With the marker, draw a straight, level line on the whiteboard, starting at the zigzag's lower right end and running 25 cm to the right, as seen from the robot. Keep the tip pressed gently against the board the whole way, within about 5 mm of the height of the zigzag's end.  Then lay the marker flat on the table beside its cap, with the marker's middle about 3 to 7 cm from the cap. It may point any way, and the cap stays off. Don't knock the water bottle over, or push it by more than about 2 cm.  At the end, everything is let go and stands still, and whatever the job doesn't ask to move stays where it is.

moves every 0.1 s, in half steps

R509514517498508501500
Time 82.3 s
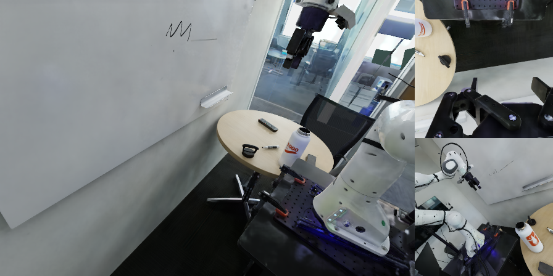C534 R572535413492599492438489422087e664469335

R519526533494516500500
R535550565489530501500
R548568591485540502500
R559586611481550501495
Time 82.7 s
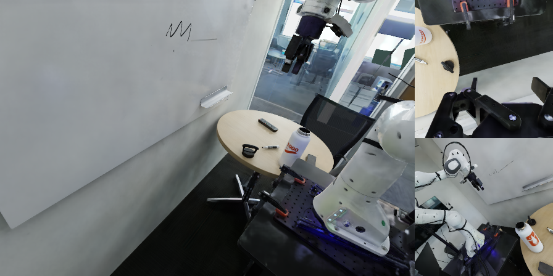C534 R577542421490599488429485432087e661467338

R564594623477554500495
R563598627477558500492
R560596628475560499500
R557592632475560501495
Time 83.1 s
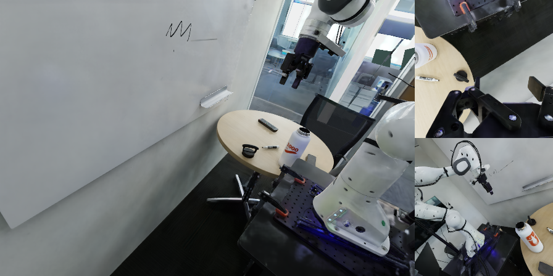C534 R588557438485597481413478456079e652463347

R556590635475560501500
R557592640475560499500
R560592643476560497500
R559594645476558497500
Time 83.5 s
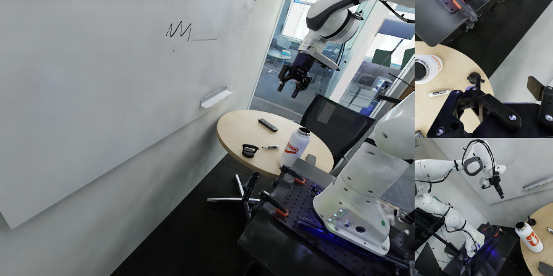C534 R598570456476594474405472487077e639461365

R561596647476558497500
R563600648476556497493
R567602649476554497493
R568606643473554498493
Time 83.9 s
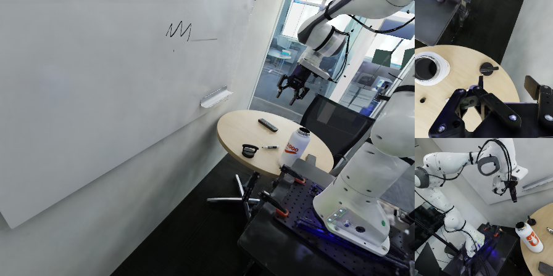C534 R607584474468591473406473520070e626467387

R569606639473554500500
R570610629471556500500
R569614620471558500500
R564616607470560502495
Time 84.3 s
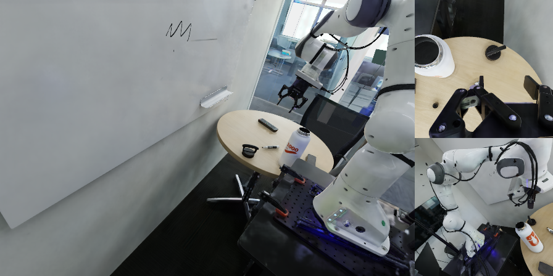C534 R619601491460587473416477550067e620481409

R560618595470560502495
R558620578470562504494
R557620563470562504500
R555624541472562504500
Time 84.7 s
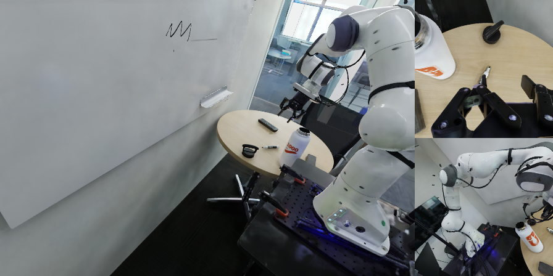C534 R629620500451584475436485576060e623498423

R553626526472562504500
R548620506474560505500
R543616494476556503500
R534594489480546503495
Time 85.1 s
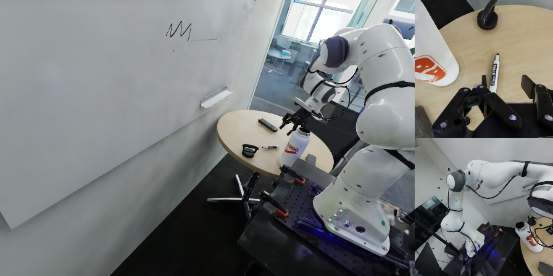C534 R638639498444580479460496592060e628510430

R524572490485538502495
R510540501491526502500
R500516508498516501500
R495500515499510502500
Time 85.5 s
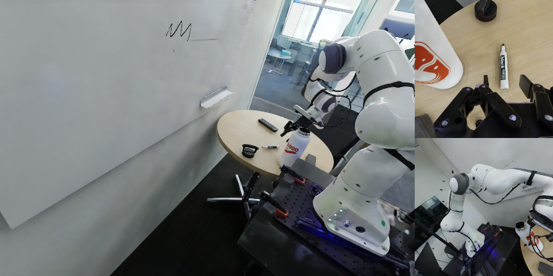C534 R640646496441579481470500595055e630514432

R494494515500508500500
R495494515500508500500
R496494513500506500500
R495494511
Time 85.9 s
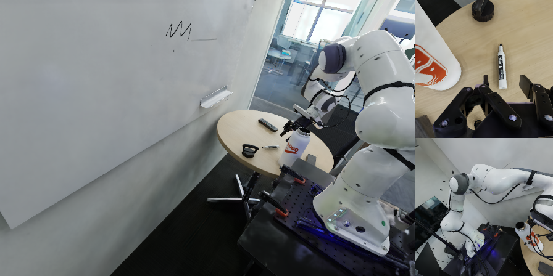C534 R640646497441579482472501596055e630514432

R496496507
R499496504
hold
R502496501
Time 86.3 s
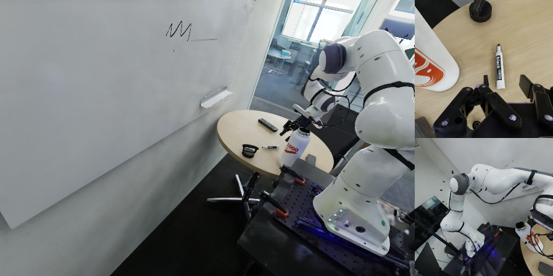C534 R640646498441579483473501596055e631514432

hold
hold
hold
R497498497
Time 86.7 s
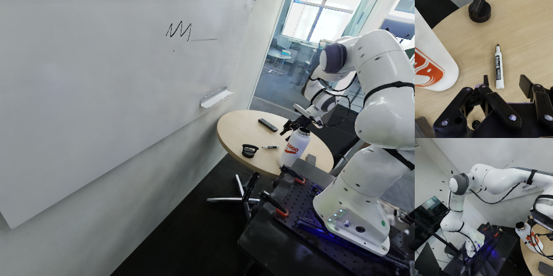C534 R640646498441579483473500596055e631514432

R499500496
R499500496
R501500496
R501500496
R487514494
R475526493
R457546489500500500489
R447562489500502500489
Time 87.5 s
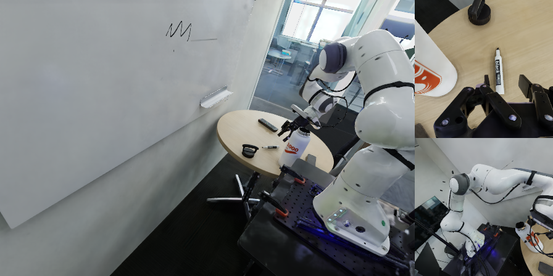C534 R636648497440578483473500596048e630515432

R441574489501502498485
R441582487501500498494
R448578487501500496493
R455572489
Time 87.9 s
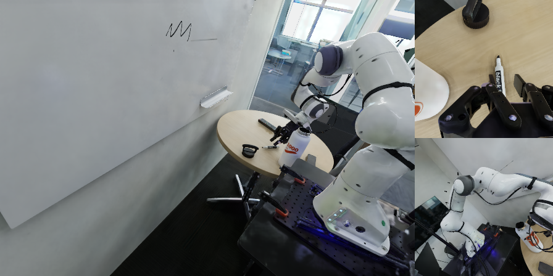C534 R626657496439578484475500597037e628518433

R469560491
R481550492
R493536496
R501526498
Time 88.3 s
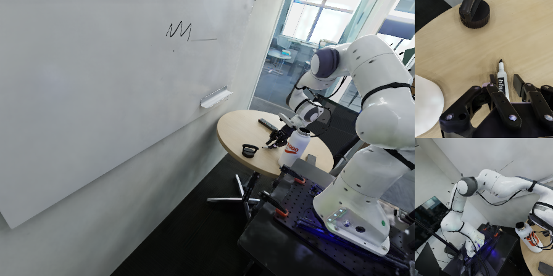C534 R622662495439578484475501597036e626521434

R504520501
R504516501
R504516501
R504512501
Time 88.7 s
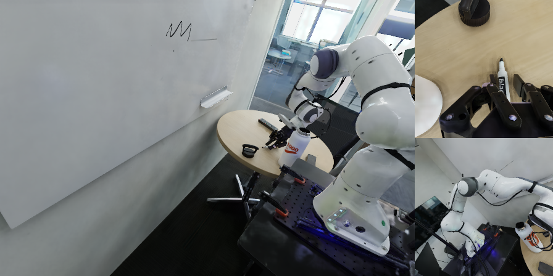C534 R622663494440578485475500597036e625521434

R504508501
R503504503
R503500503
hold
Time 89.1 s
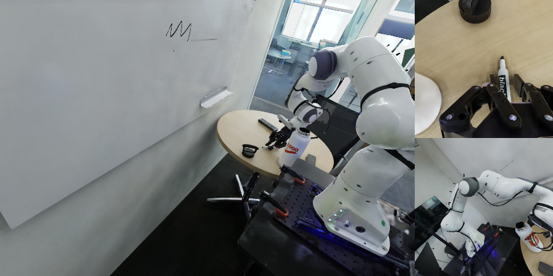C534 R622664495441579484474499597036e624522434

hold
hold
hold
hold
R498498499498500501465
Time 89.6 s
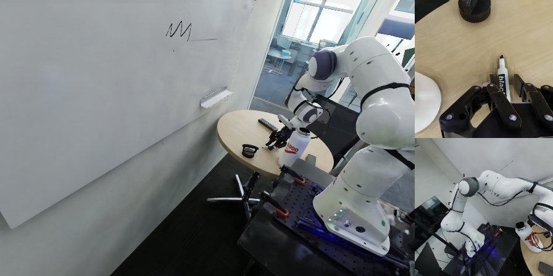C534 R623664495441579484474499597034e624522434

R498498499498500501465
R498498499498500501467
R499500498498500501477
R499500498498500501484
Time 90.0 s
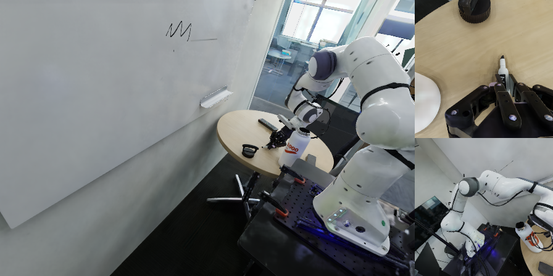C534 R622664495440579484474499596017e624523434

R501500498498500499484
R501500498498500499484
hold
hold
hold
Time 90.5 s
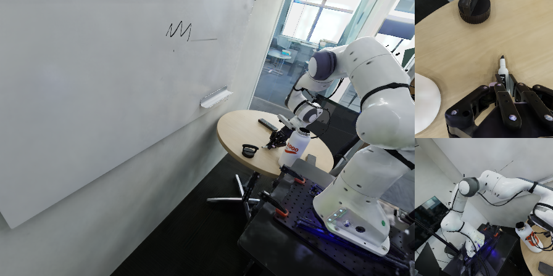C534 R622664495440579484474500597017e624523434

hold
R499484512
R495466524
R490432547
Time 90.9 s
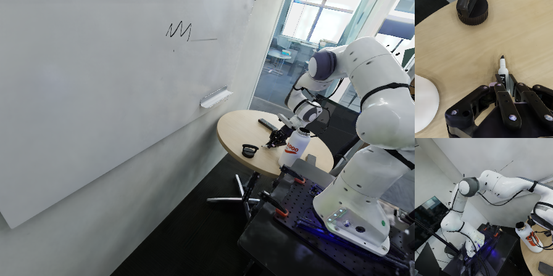C534 R622662497440578484474500597017e624522434

R485404566
R463374556500504500490
R443354537500508500490
R418354495500512500490
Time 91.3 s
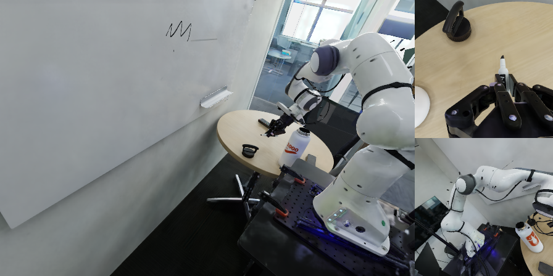C534 R617648507439578485476500597017e623516432

R402358457498516499490
R395364425496518499490
R394368413498522499490
R396368409500524500490
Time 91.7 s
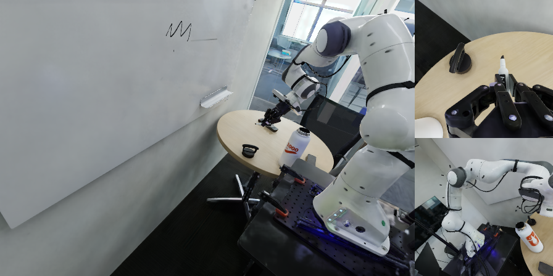C534 R601630502439578487483503598017e616500423

R396366407500526500490
R396364407502526501490
R398364407501526502490
R398364407501526502490
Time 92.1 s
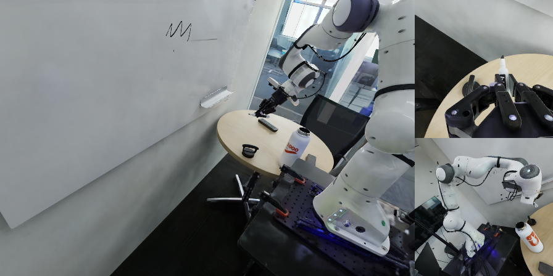C534 R585613493438578491493505600017e613483408

R400366408501528502490
R402368408501528502490
R402370408501526502490
R402370407501524502490
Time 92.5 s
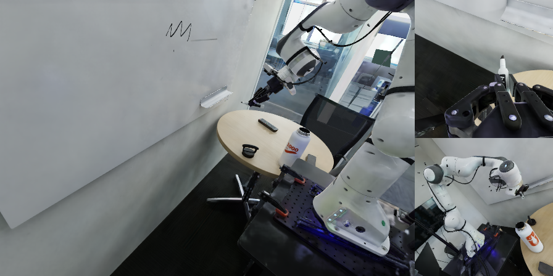C534 R569595484437578498505506600017e616470392

R404372407501524502490
R409374406502522501490
R411374407502522501490
R412376409502522501490
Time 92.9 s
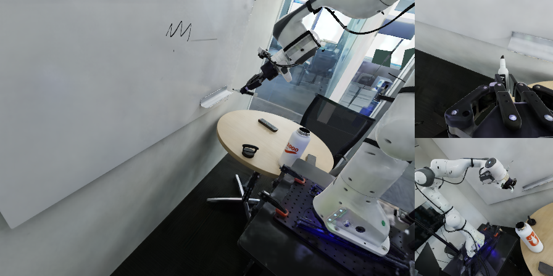C534 R552577474437578504516508598017e623463377

R413376412502522501490
R413378414501522502490
R414378416501522502490
R416380419501522502490
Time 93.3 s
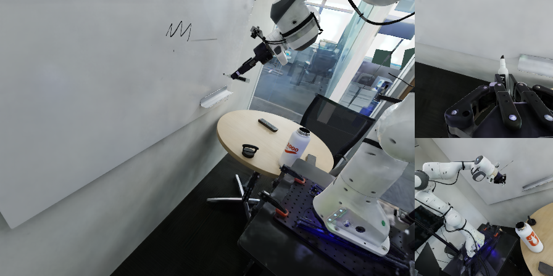C534 R536560464437578509526510596017e629460366

R417382421502522501490
R416384423502522501490
R415384427502522501490
R419390436503520503490
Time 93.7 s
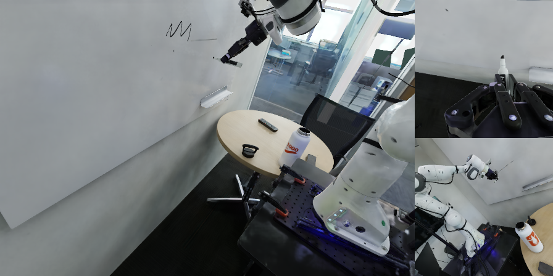C534 R521543452439578514535511593017e633460358

R424396446503520503490
R444416463503518503490
R457432475504514501490
R481458488504510501490
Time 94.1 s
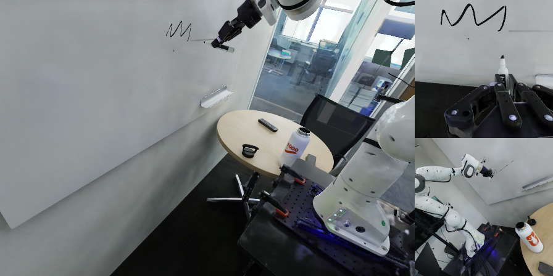C534 R511531446440578518542512590017e633460354

R495474496504506501490
R504486499
R506490500
R505490497
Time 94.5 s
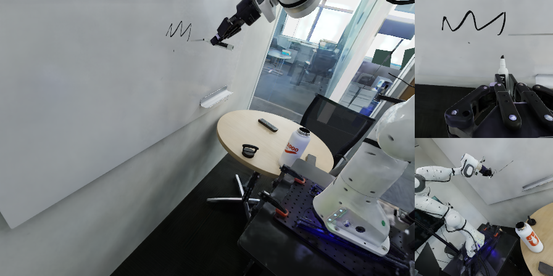C534 R510530446440578519544512589017e633460354

R503490497
R504490495
R503492497
R505494497
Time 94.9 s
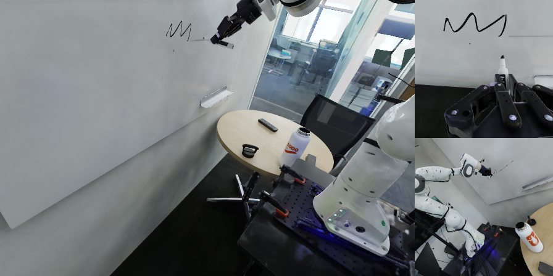C534 R510529445440577520544511589017e633460353

R504500499
R504504499
R502506499
R502506499
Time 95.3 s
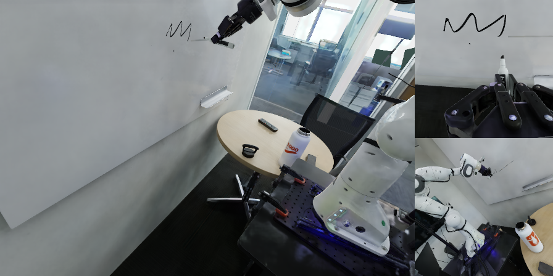C534 R511529445440577521544511589017e633460353

hold
hold
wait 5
R484508506
R469518514500498500490
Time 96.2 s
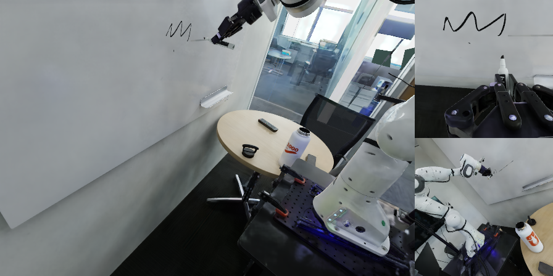C534 R511529445440577521544510589017e633460353

R451530523
R437540531500496500490
R427534537
R424526540
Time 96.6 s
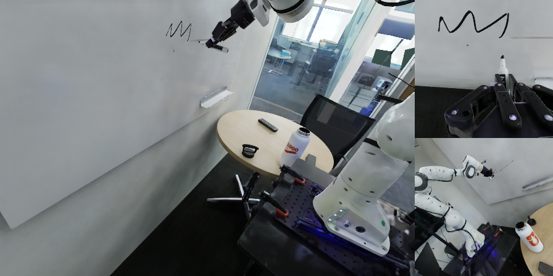C534 R506533448440577521544510589017e629460357

R429514537
R437504536
R445500532
R450498529
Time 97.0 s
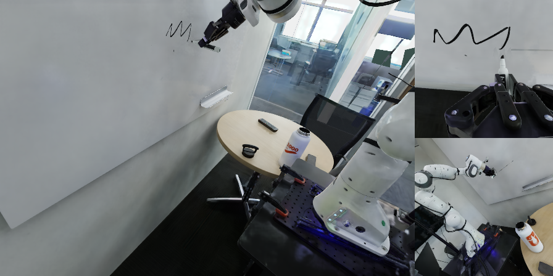C534 R500534451440577521544510589017e623460362

R462498529
R473500528
R484500533
R494500540
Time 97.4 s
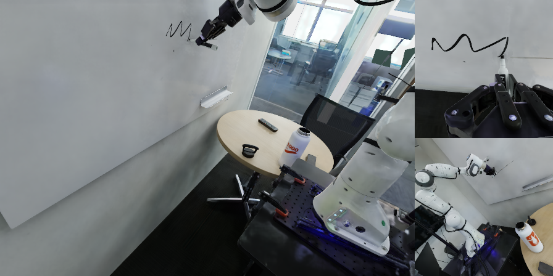C534 R498534453439577521544510589017e622461364

R502502544
R504502549
R504502549
R503502547496494499490
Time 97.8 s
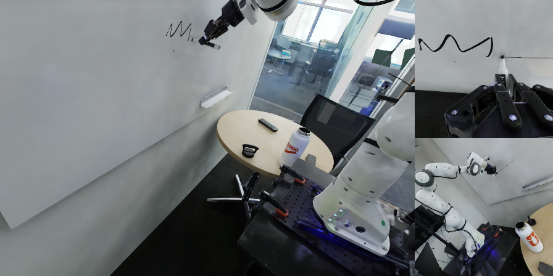C534 R501534458440577522545509589017e622461365

R501502546496494499490
R500502544496494501490
R500502544498494501490
R500502544497494503490
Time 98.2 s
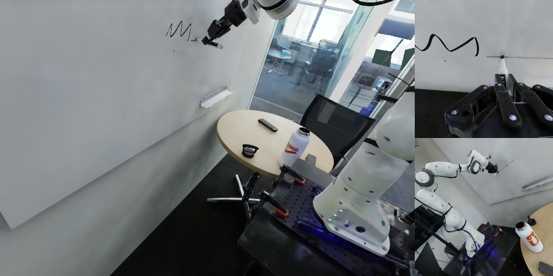C534 R504533463441577522544508589017e621461366

R500502544497496503490
R500502544495496503490
R500502544496496501490
R500500544496494501490
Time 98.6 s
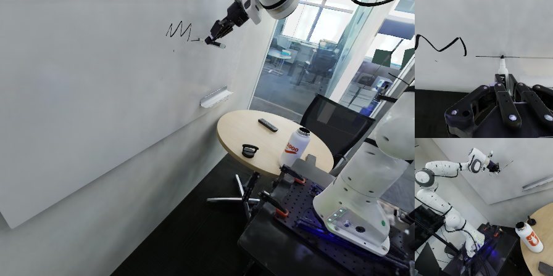C534 R506533468441578522545509589017e621461367

R499500546497494503490
R499500546497494503490
R499502546497494503490
R499502546497494503490
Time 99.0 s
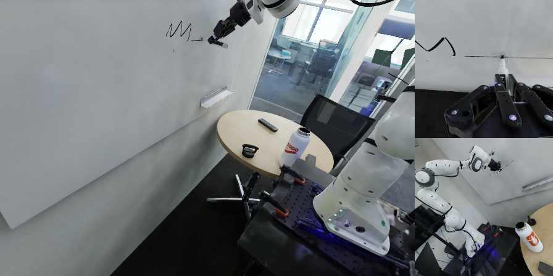C534 R509533472441578522545509589017e621462369

R499502546497494503490
R499502546497494503490
R499500546497494503490
R499500546497494503490
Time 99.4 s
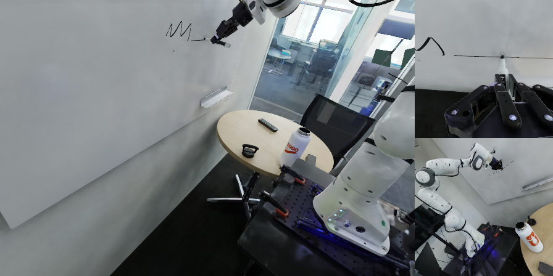C534 R512533477441578522544508589017e620462370

R499500546497494503490
R499502546497496503490
R497502545497496503490
R497502545497494503490
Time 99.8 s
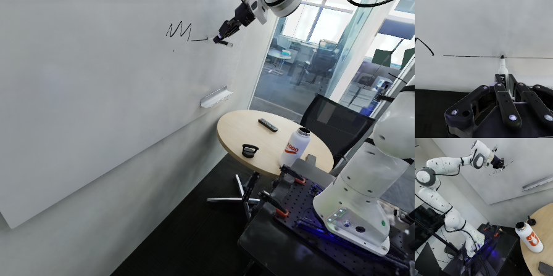C534 R515533482441578522545509589017e620462372

R497502545497494503490
R498502548497494503490
R498502548497494503490
R498502548497494503490
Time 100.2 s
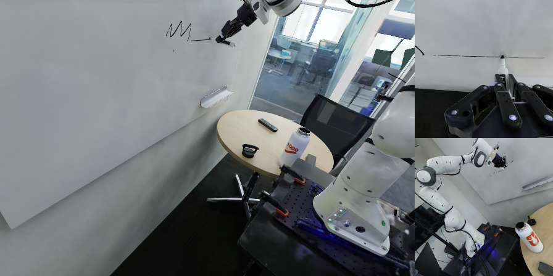C534 R518533486441578522545509589017e619463374

R497502545497494503490
R497502545497494503490
R497502545499494504490
R498502548499494504490
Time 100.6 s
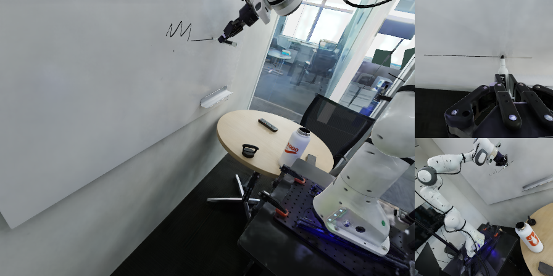C534 R520533491442578522545509589017e618464376

R498502548498494506490
R498502548496494505490
R498502548497494503490
R497502547497494503490
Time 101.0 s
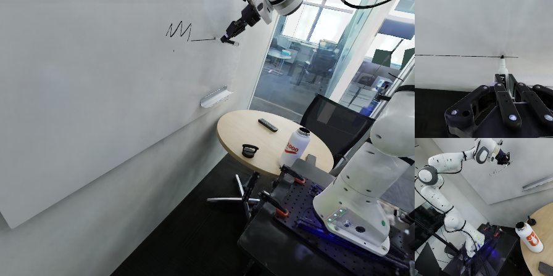C534 R523533495442578522545509589017e618464379

R497502547499494504490
R497502547499494504490
R498502548499494504490
R498502548498494506490
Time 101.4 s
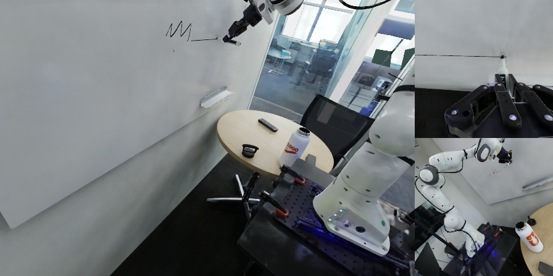C534 R526533500442578522545509589017e617465381

R497502547498494506490
R497502547498494506490
R497502545499494504490
R495502544499494504490
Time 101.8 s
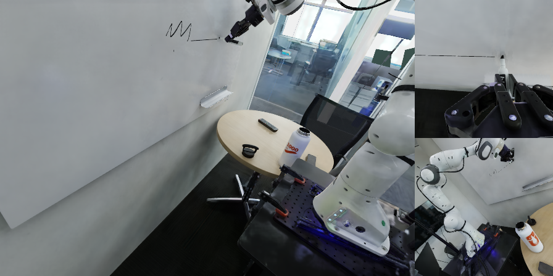C534 R529533505442578522545509589017e617466383

R507504527499494504490
R516508509499494504490
R525508493499494504490
R530506482499492504490
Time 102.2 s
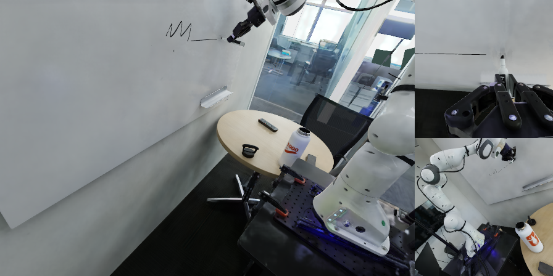C534 R532534507442578522545508589017e617466384

R533504474497492503490
R527500471496494505490
R524496469496494505490
R519496472496494505490
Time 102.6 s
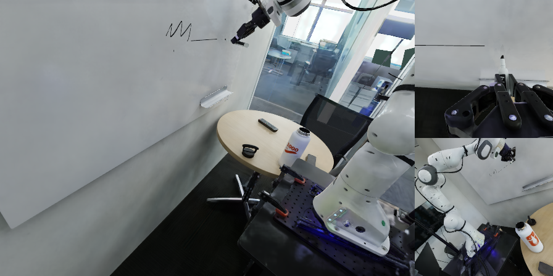C534 R536534505442578522545509589017e619465382

R516496473499494504490
R516496475499494504490
R516496475499494504490
R515496477499494504490
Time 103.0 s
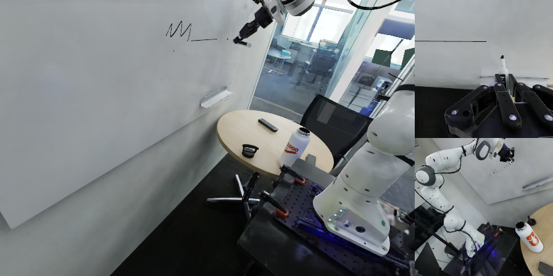C534 R539533503442578522545509589017e621464380

R512498481497494503490
R506498485497494503490
R504500487497494503490
R501502490497494503490
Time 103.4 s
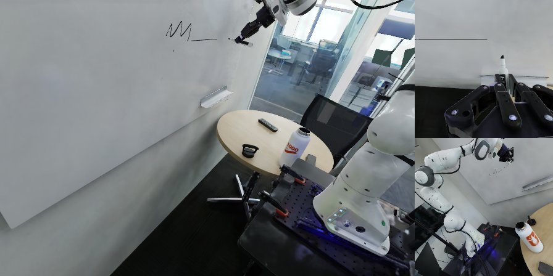C534 R540532502441578522545509589017e622464378

R501504490497494503490
R501502490497494503490
R500502492499494504490
R499500496
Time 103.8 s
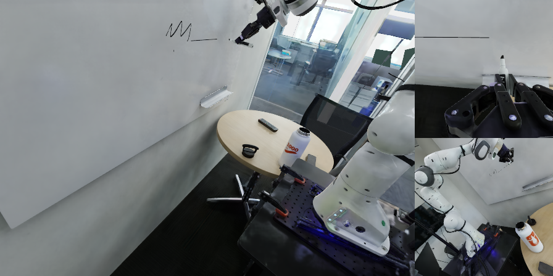C534 R540533501440578520543510590017e622464378

hold
hold
hold
hold
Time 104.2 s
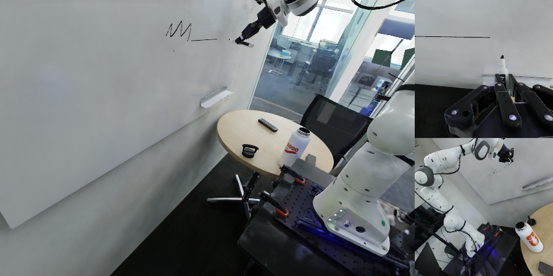C534 R540533501440577519542510590017e622464378

hold
R516514501
R537528503
R571552508502498499490
R599570512502496499490
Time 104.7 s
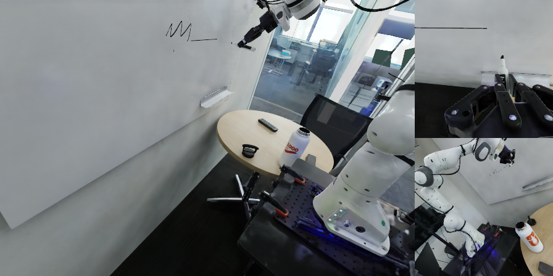C534 R545537501439577519541510591017e623464378

R623586515
R635594515502494499490
R638596514502494499490
R635598515503494497490
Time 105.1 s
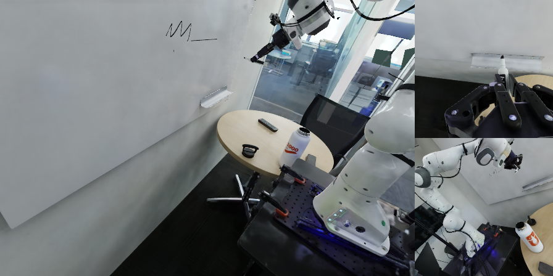C534 R566551503439577518539509592017e626464380

R632600518503494497490
R632604520503494497490
R631606522503492497490
R632608524503492497490
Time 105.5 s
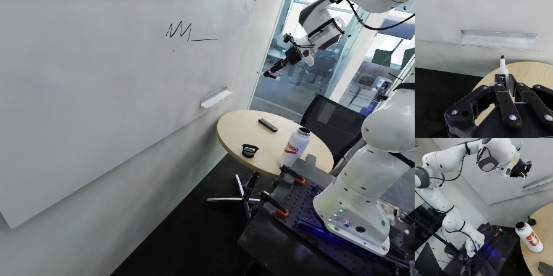C534 R587565504439577518536507593017e628465384

R634608527503492497490
R633610529502494499490
R633610531501494498490
R634612533501492496490
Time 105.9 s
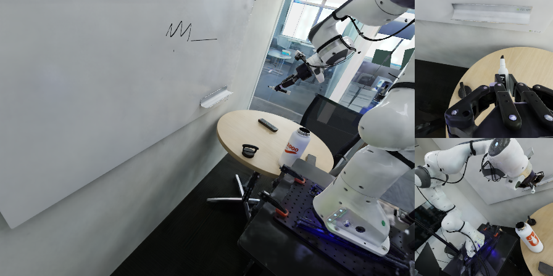C534 R608580505439577517534505594017e630469392

R633612535501492496490
R633614537501492496490
R632620535501492496490
R632626533501492496490
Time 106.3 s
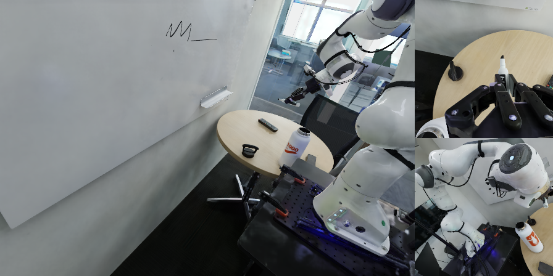C534 R627595506439578517531504595017e633476403

R629632528501492496490
R629636523501492498490
R625640516501490498490
R622642511501490498490
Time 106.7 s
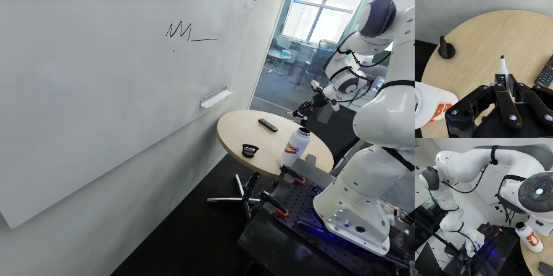C534 R646612506439578516528502596017e639486415

R617648505501490498490
R613652500501492498490
R599650496501492498490
R588646493501492498490
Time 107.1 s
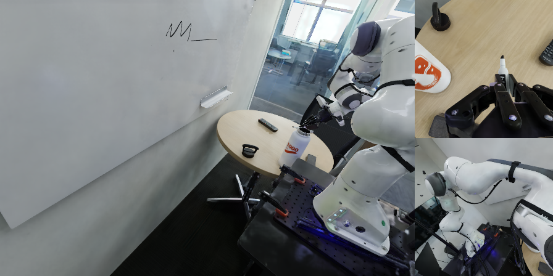C534 R663632503440579515524500597017e646499423

R566622495500494500490
R549600498
R527566506
R514540510
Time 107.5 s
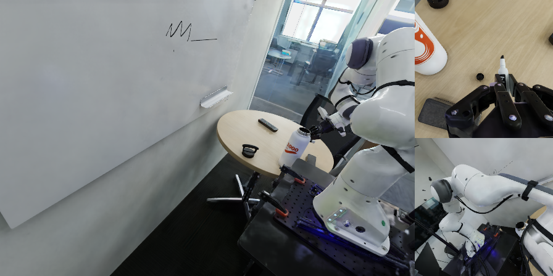C534 R670644501440579514523500597017e651509427

R504524514
R500516513
R502516509
R502518507
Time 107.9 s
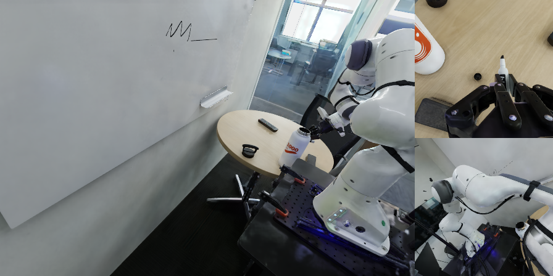C534 R670644502440579514522499598017e651510428

R503518503
R504516501
R504510499
hold
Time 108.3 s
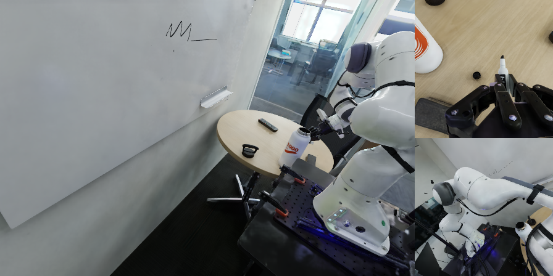C534 R671647502440578514522500597017e652512428

hold
R498496499
R499496498
R499496496
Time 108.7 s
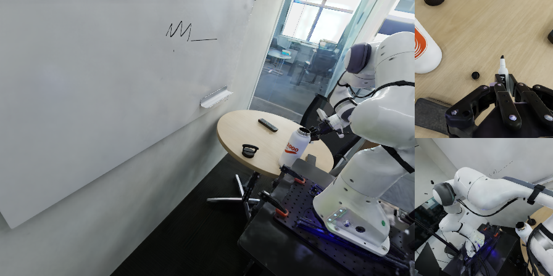C534 R671647503440578514522500597017e653512428

R499498496
R499498496
R499496498
R499496498
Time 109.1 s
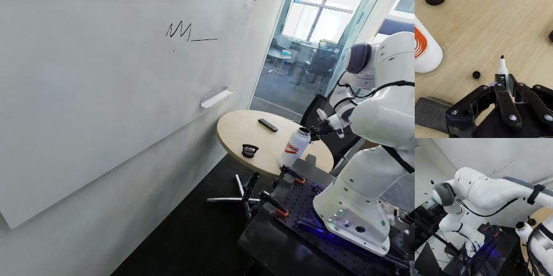C534 R671647503440579513522500598017e653513428

R499496498
R483510501
R467526505
R449548512
R437568515
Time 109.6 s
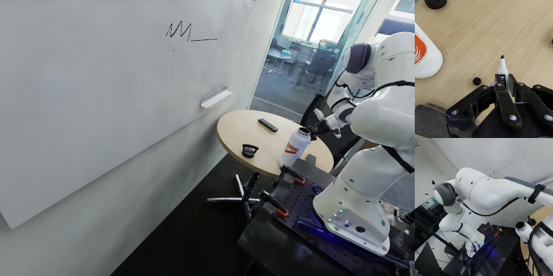C534 R666649503438578512521501598017e652513429

R439584515
R444590519
R465580519504502495490
R484568518504502495490
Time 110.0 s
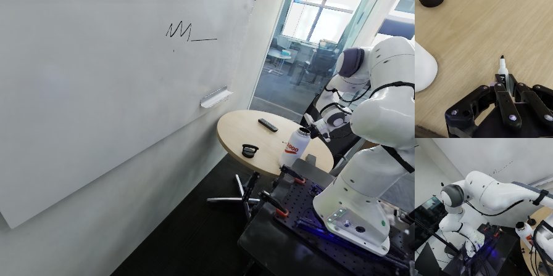C534 R656659504438578510520503598017e649518431

R501546517506504495490
R509532517505504497490
R510520515507504498490
R510516515507504498490
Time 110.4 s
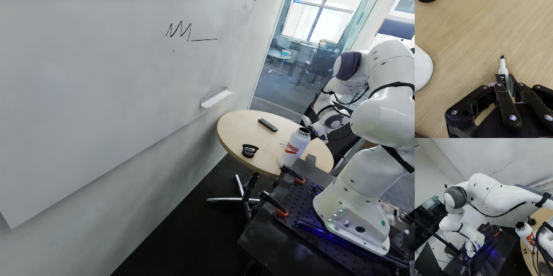C534 R656662504439578510520503598017e649521432

R509516513505504497490
R509516513505504497490
R508516509505502497490
R507512504
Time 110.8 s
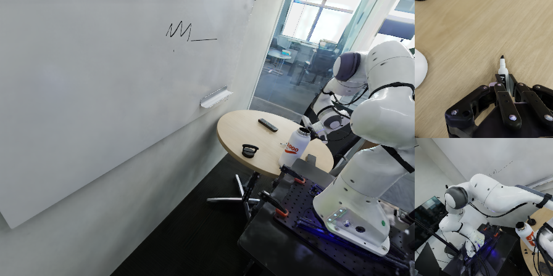C534 R656663506439578513522501598017e649522433

R504508501
hold
hold
hold
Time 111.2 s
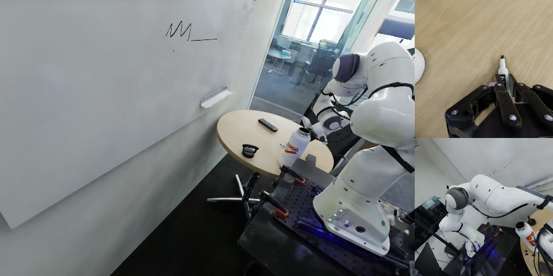C534 R657664506440579513522500598017e649523433

hold
hold
hold
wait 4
R499498498500500500516
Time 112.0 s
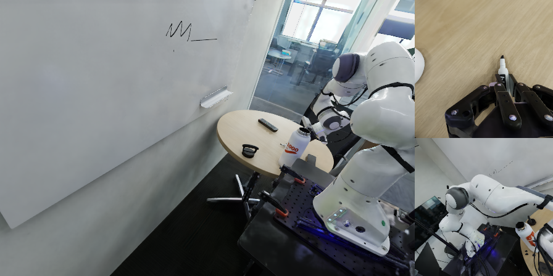C534 R657664506440579513521500598017e649523433

R499498498500500500516
R499498498500500500516
R501498498500500500509
hold
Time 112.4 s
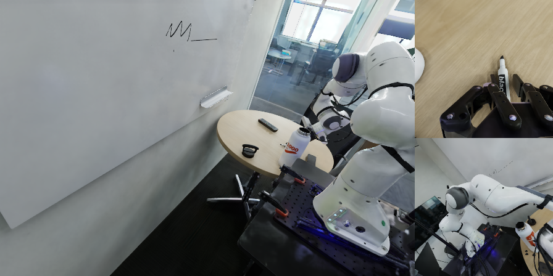C534 R657664506440579513521500598033e649523433

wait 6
R505482497
R512466495
R523440492
R530416490
R540402485
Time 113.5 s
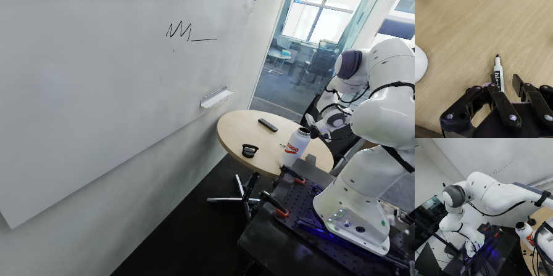C534 R661657506441579515522498597033e649518431

R546398478
R548402472
R548408470495498503500
R539426474493498502540
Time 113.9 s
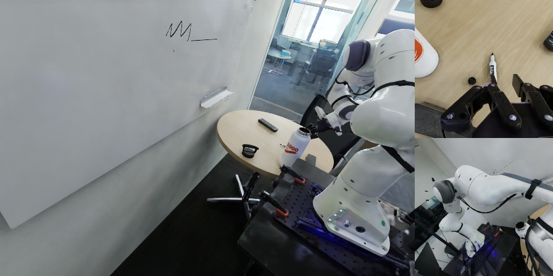C534 R669643505441579516522497598035e650510428

R530440476493500504540
R516462480493500504540
R507480483493500502540
R502492486493500502533
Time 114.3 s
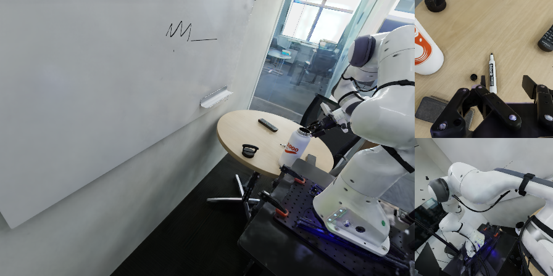C534 R672638504440579516522497597068e651506426

R500496487493498502524
R501496490493498502514
R501494490493498502506
R502494494
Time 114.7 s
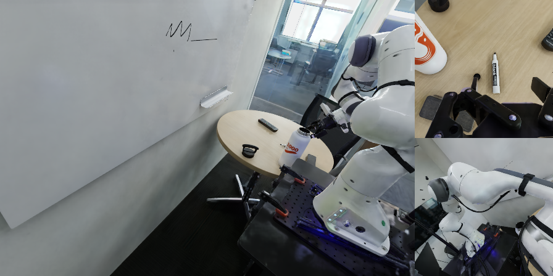C534 R672638502440579514521499598087e651506426

R502494501
R501496504
R500498506
R501500504
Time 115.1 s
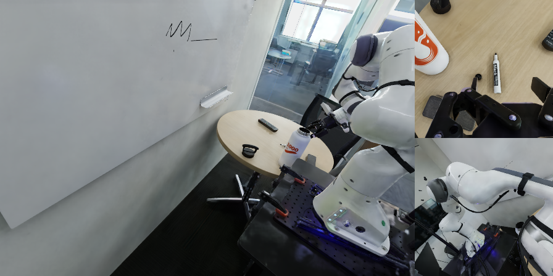C534 R672637502439578513521500598087e652506426

R501502504
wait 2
R500504500
R500504500
R500504500
R500504500
R500504500
R500504500
R500504500
R500504500
R500504500
hold
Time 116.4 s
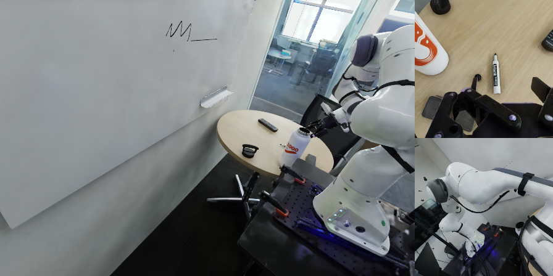C534 R672637502439578513521500598087e652506426

hold
hold
hold
hold
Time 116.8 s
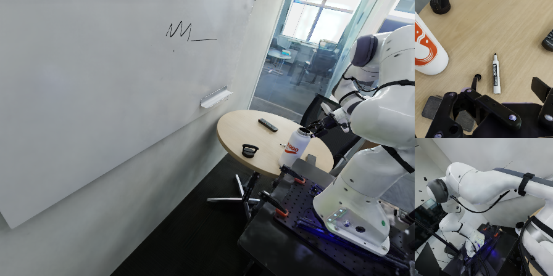C534 R672637502439578513521500598087e652506426

done
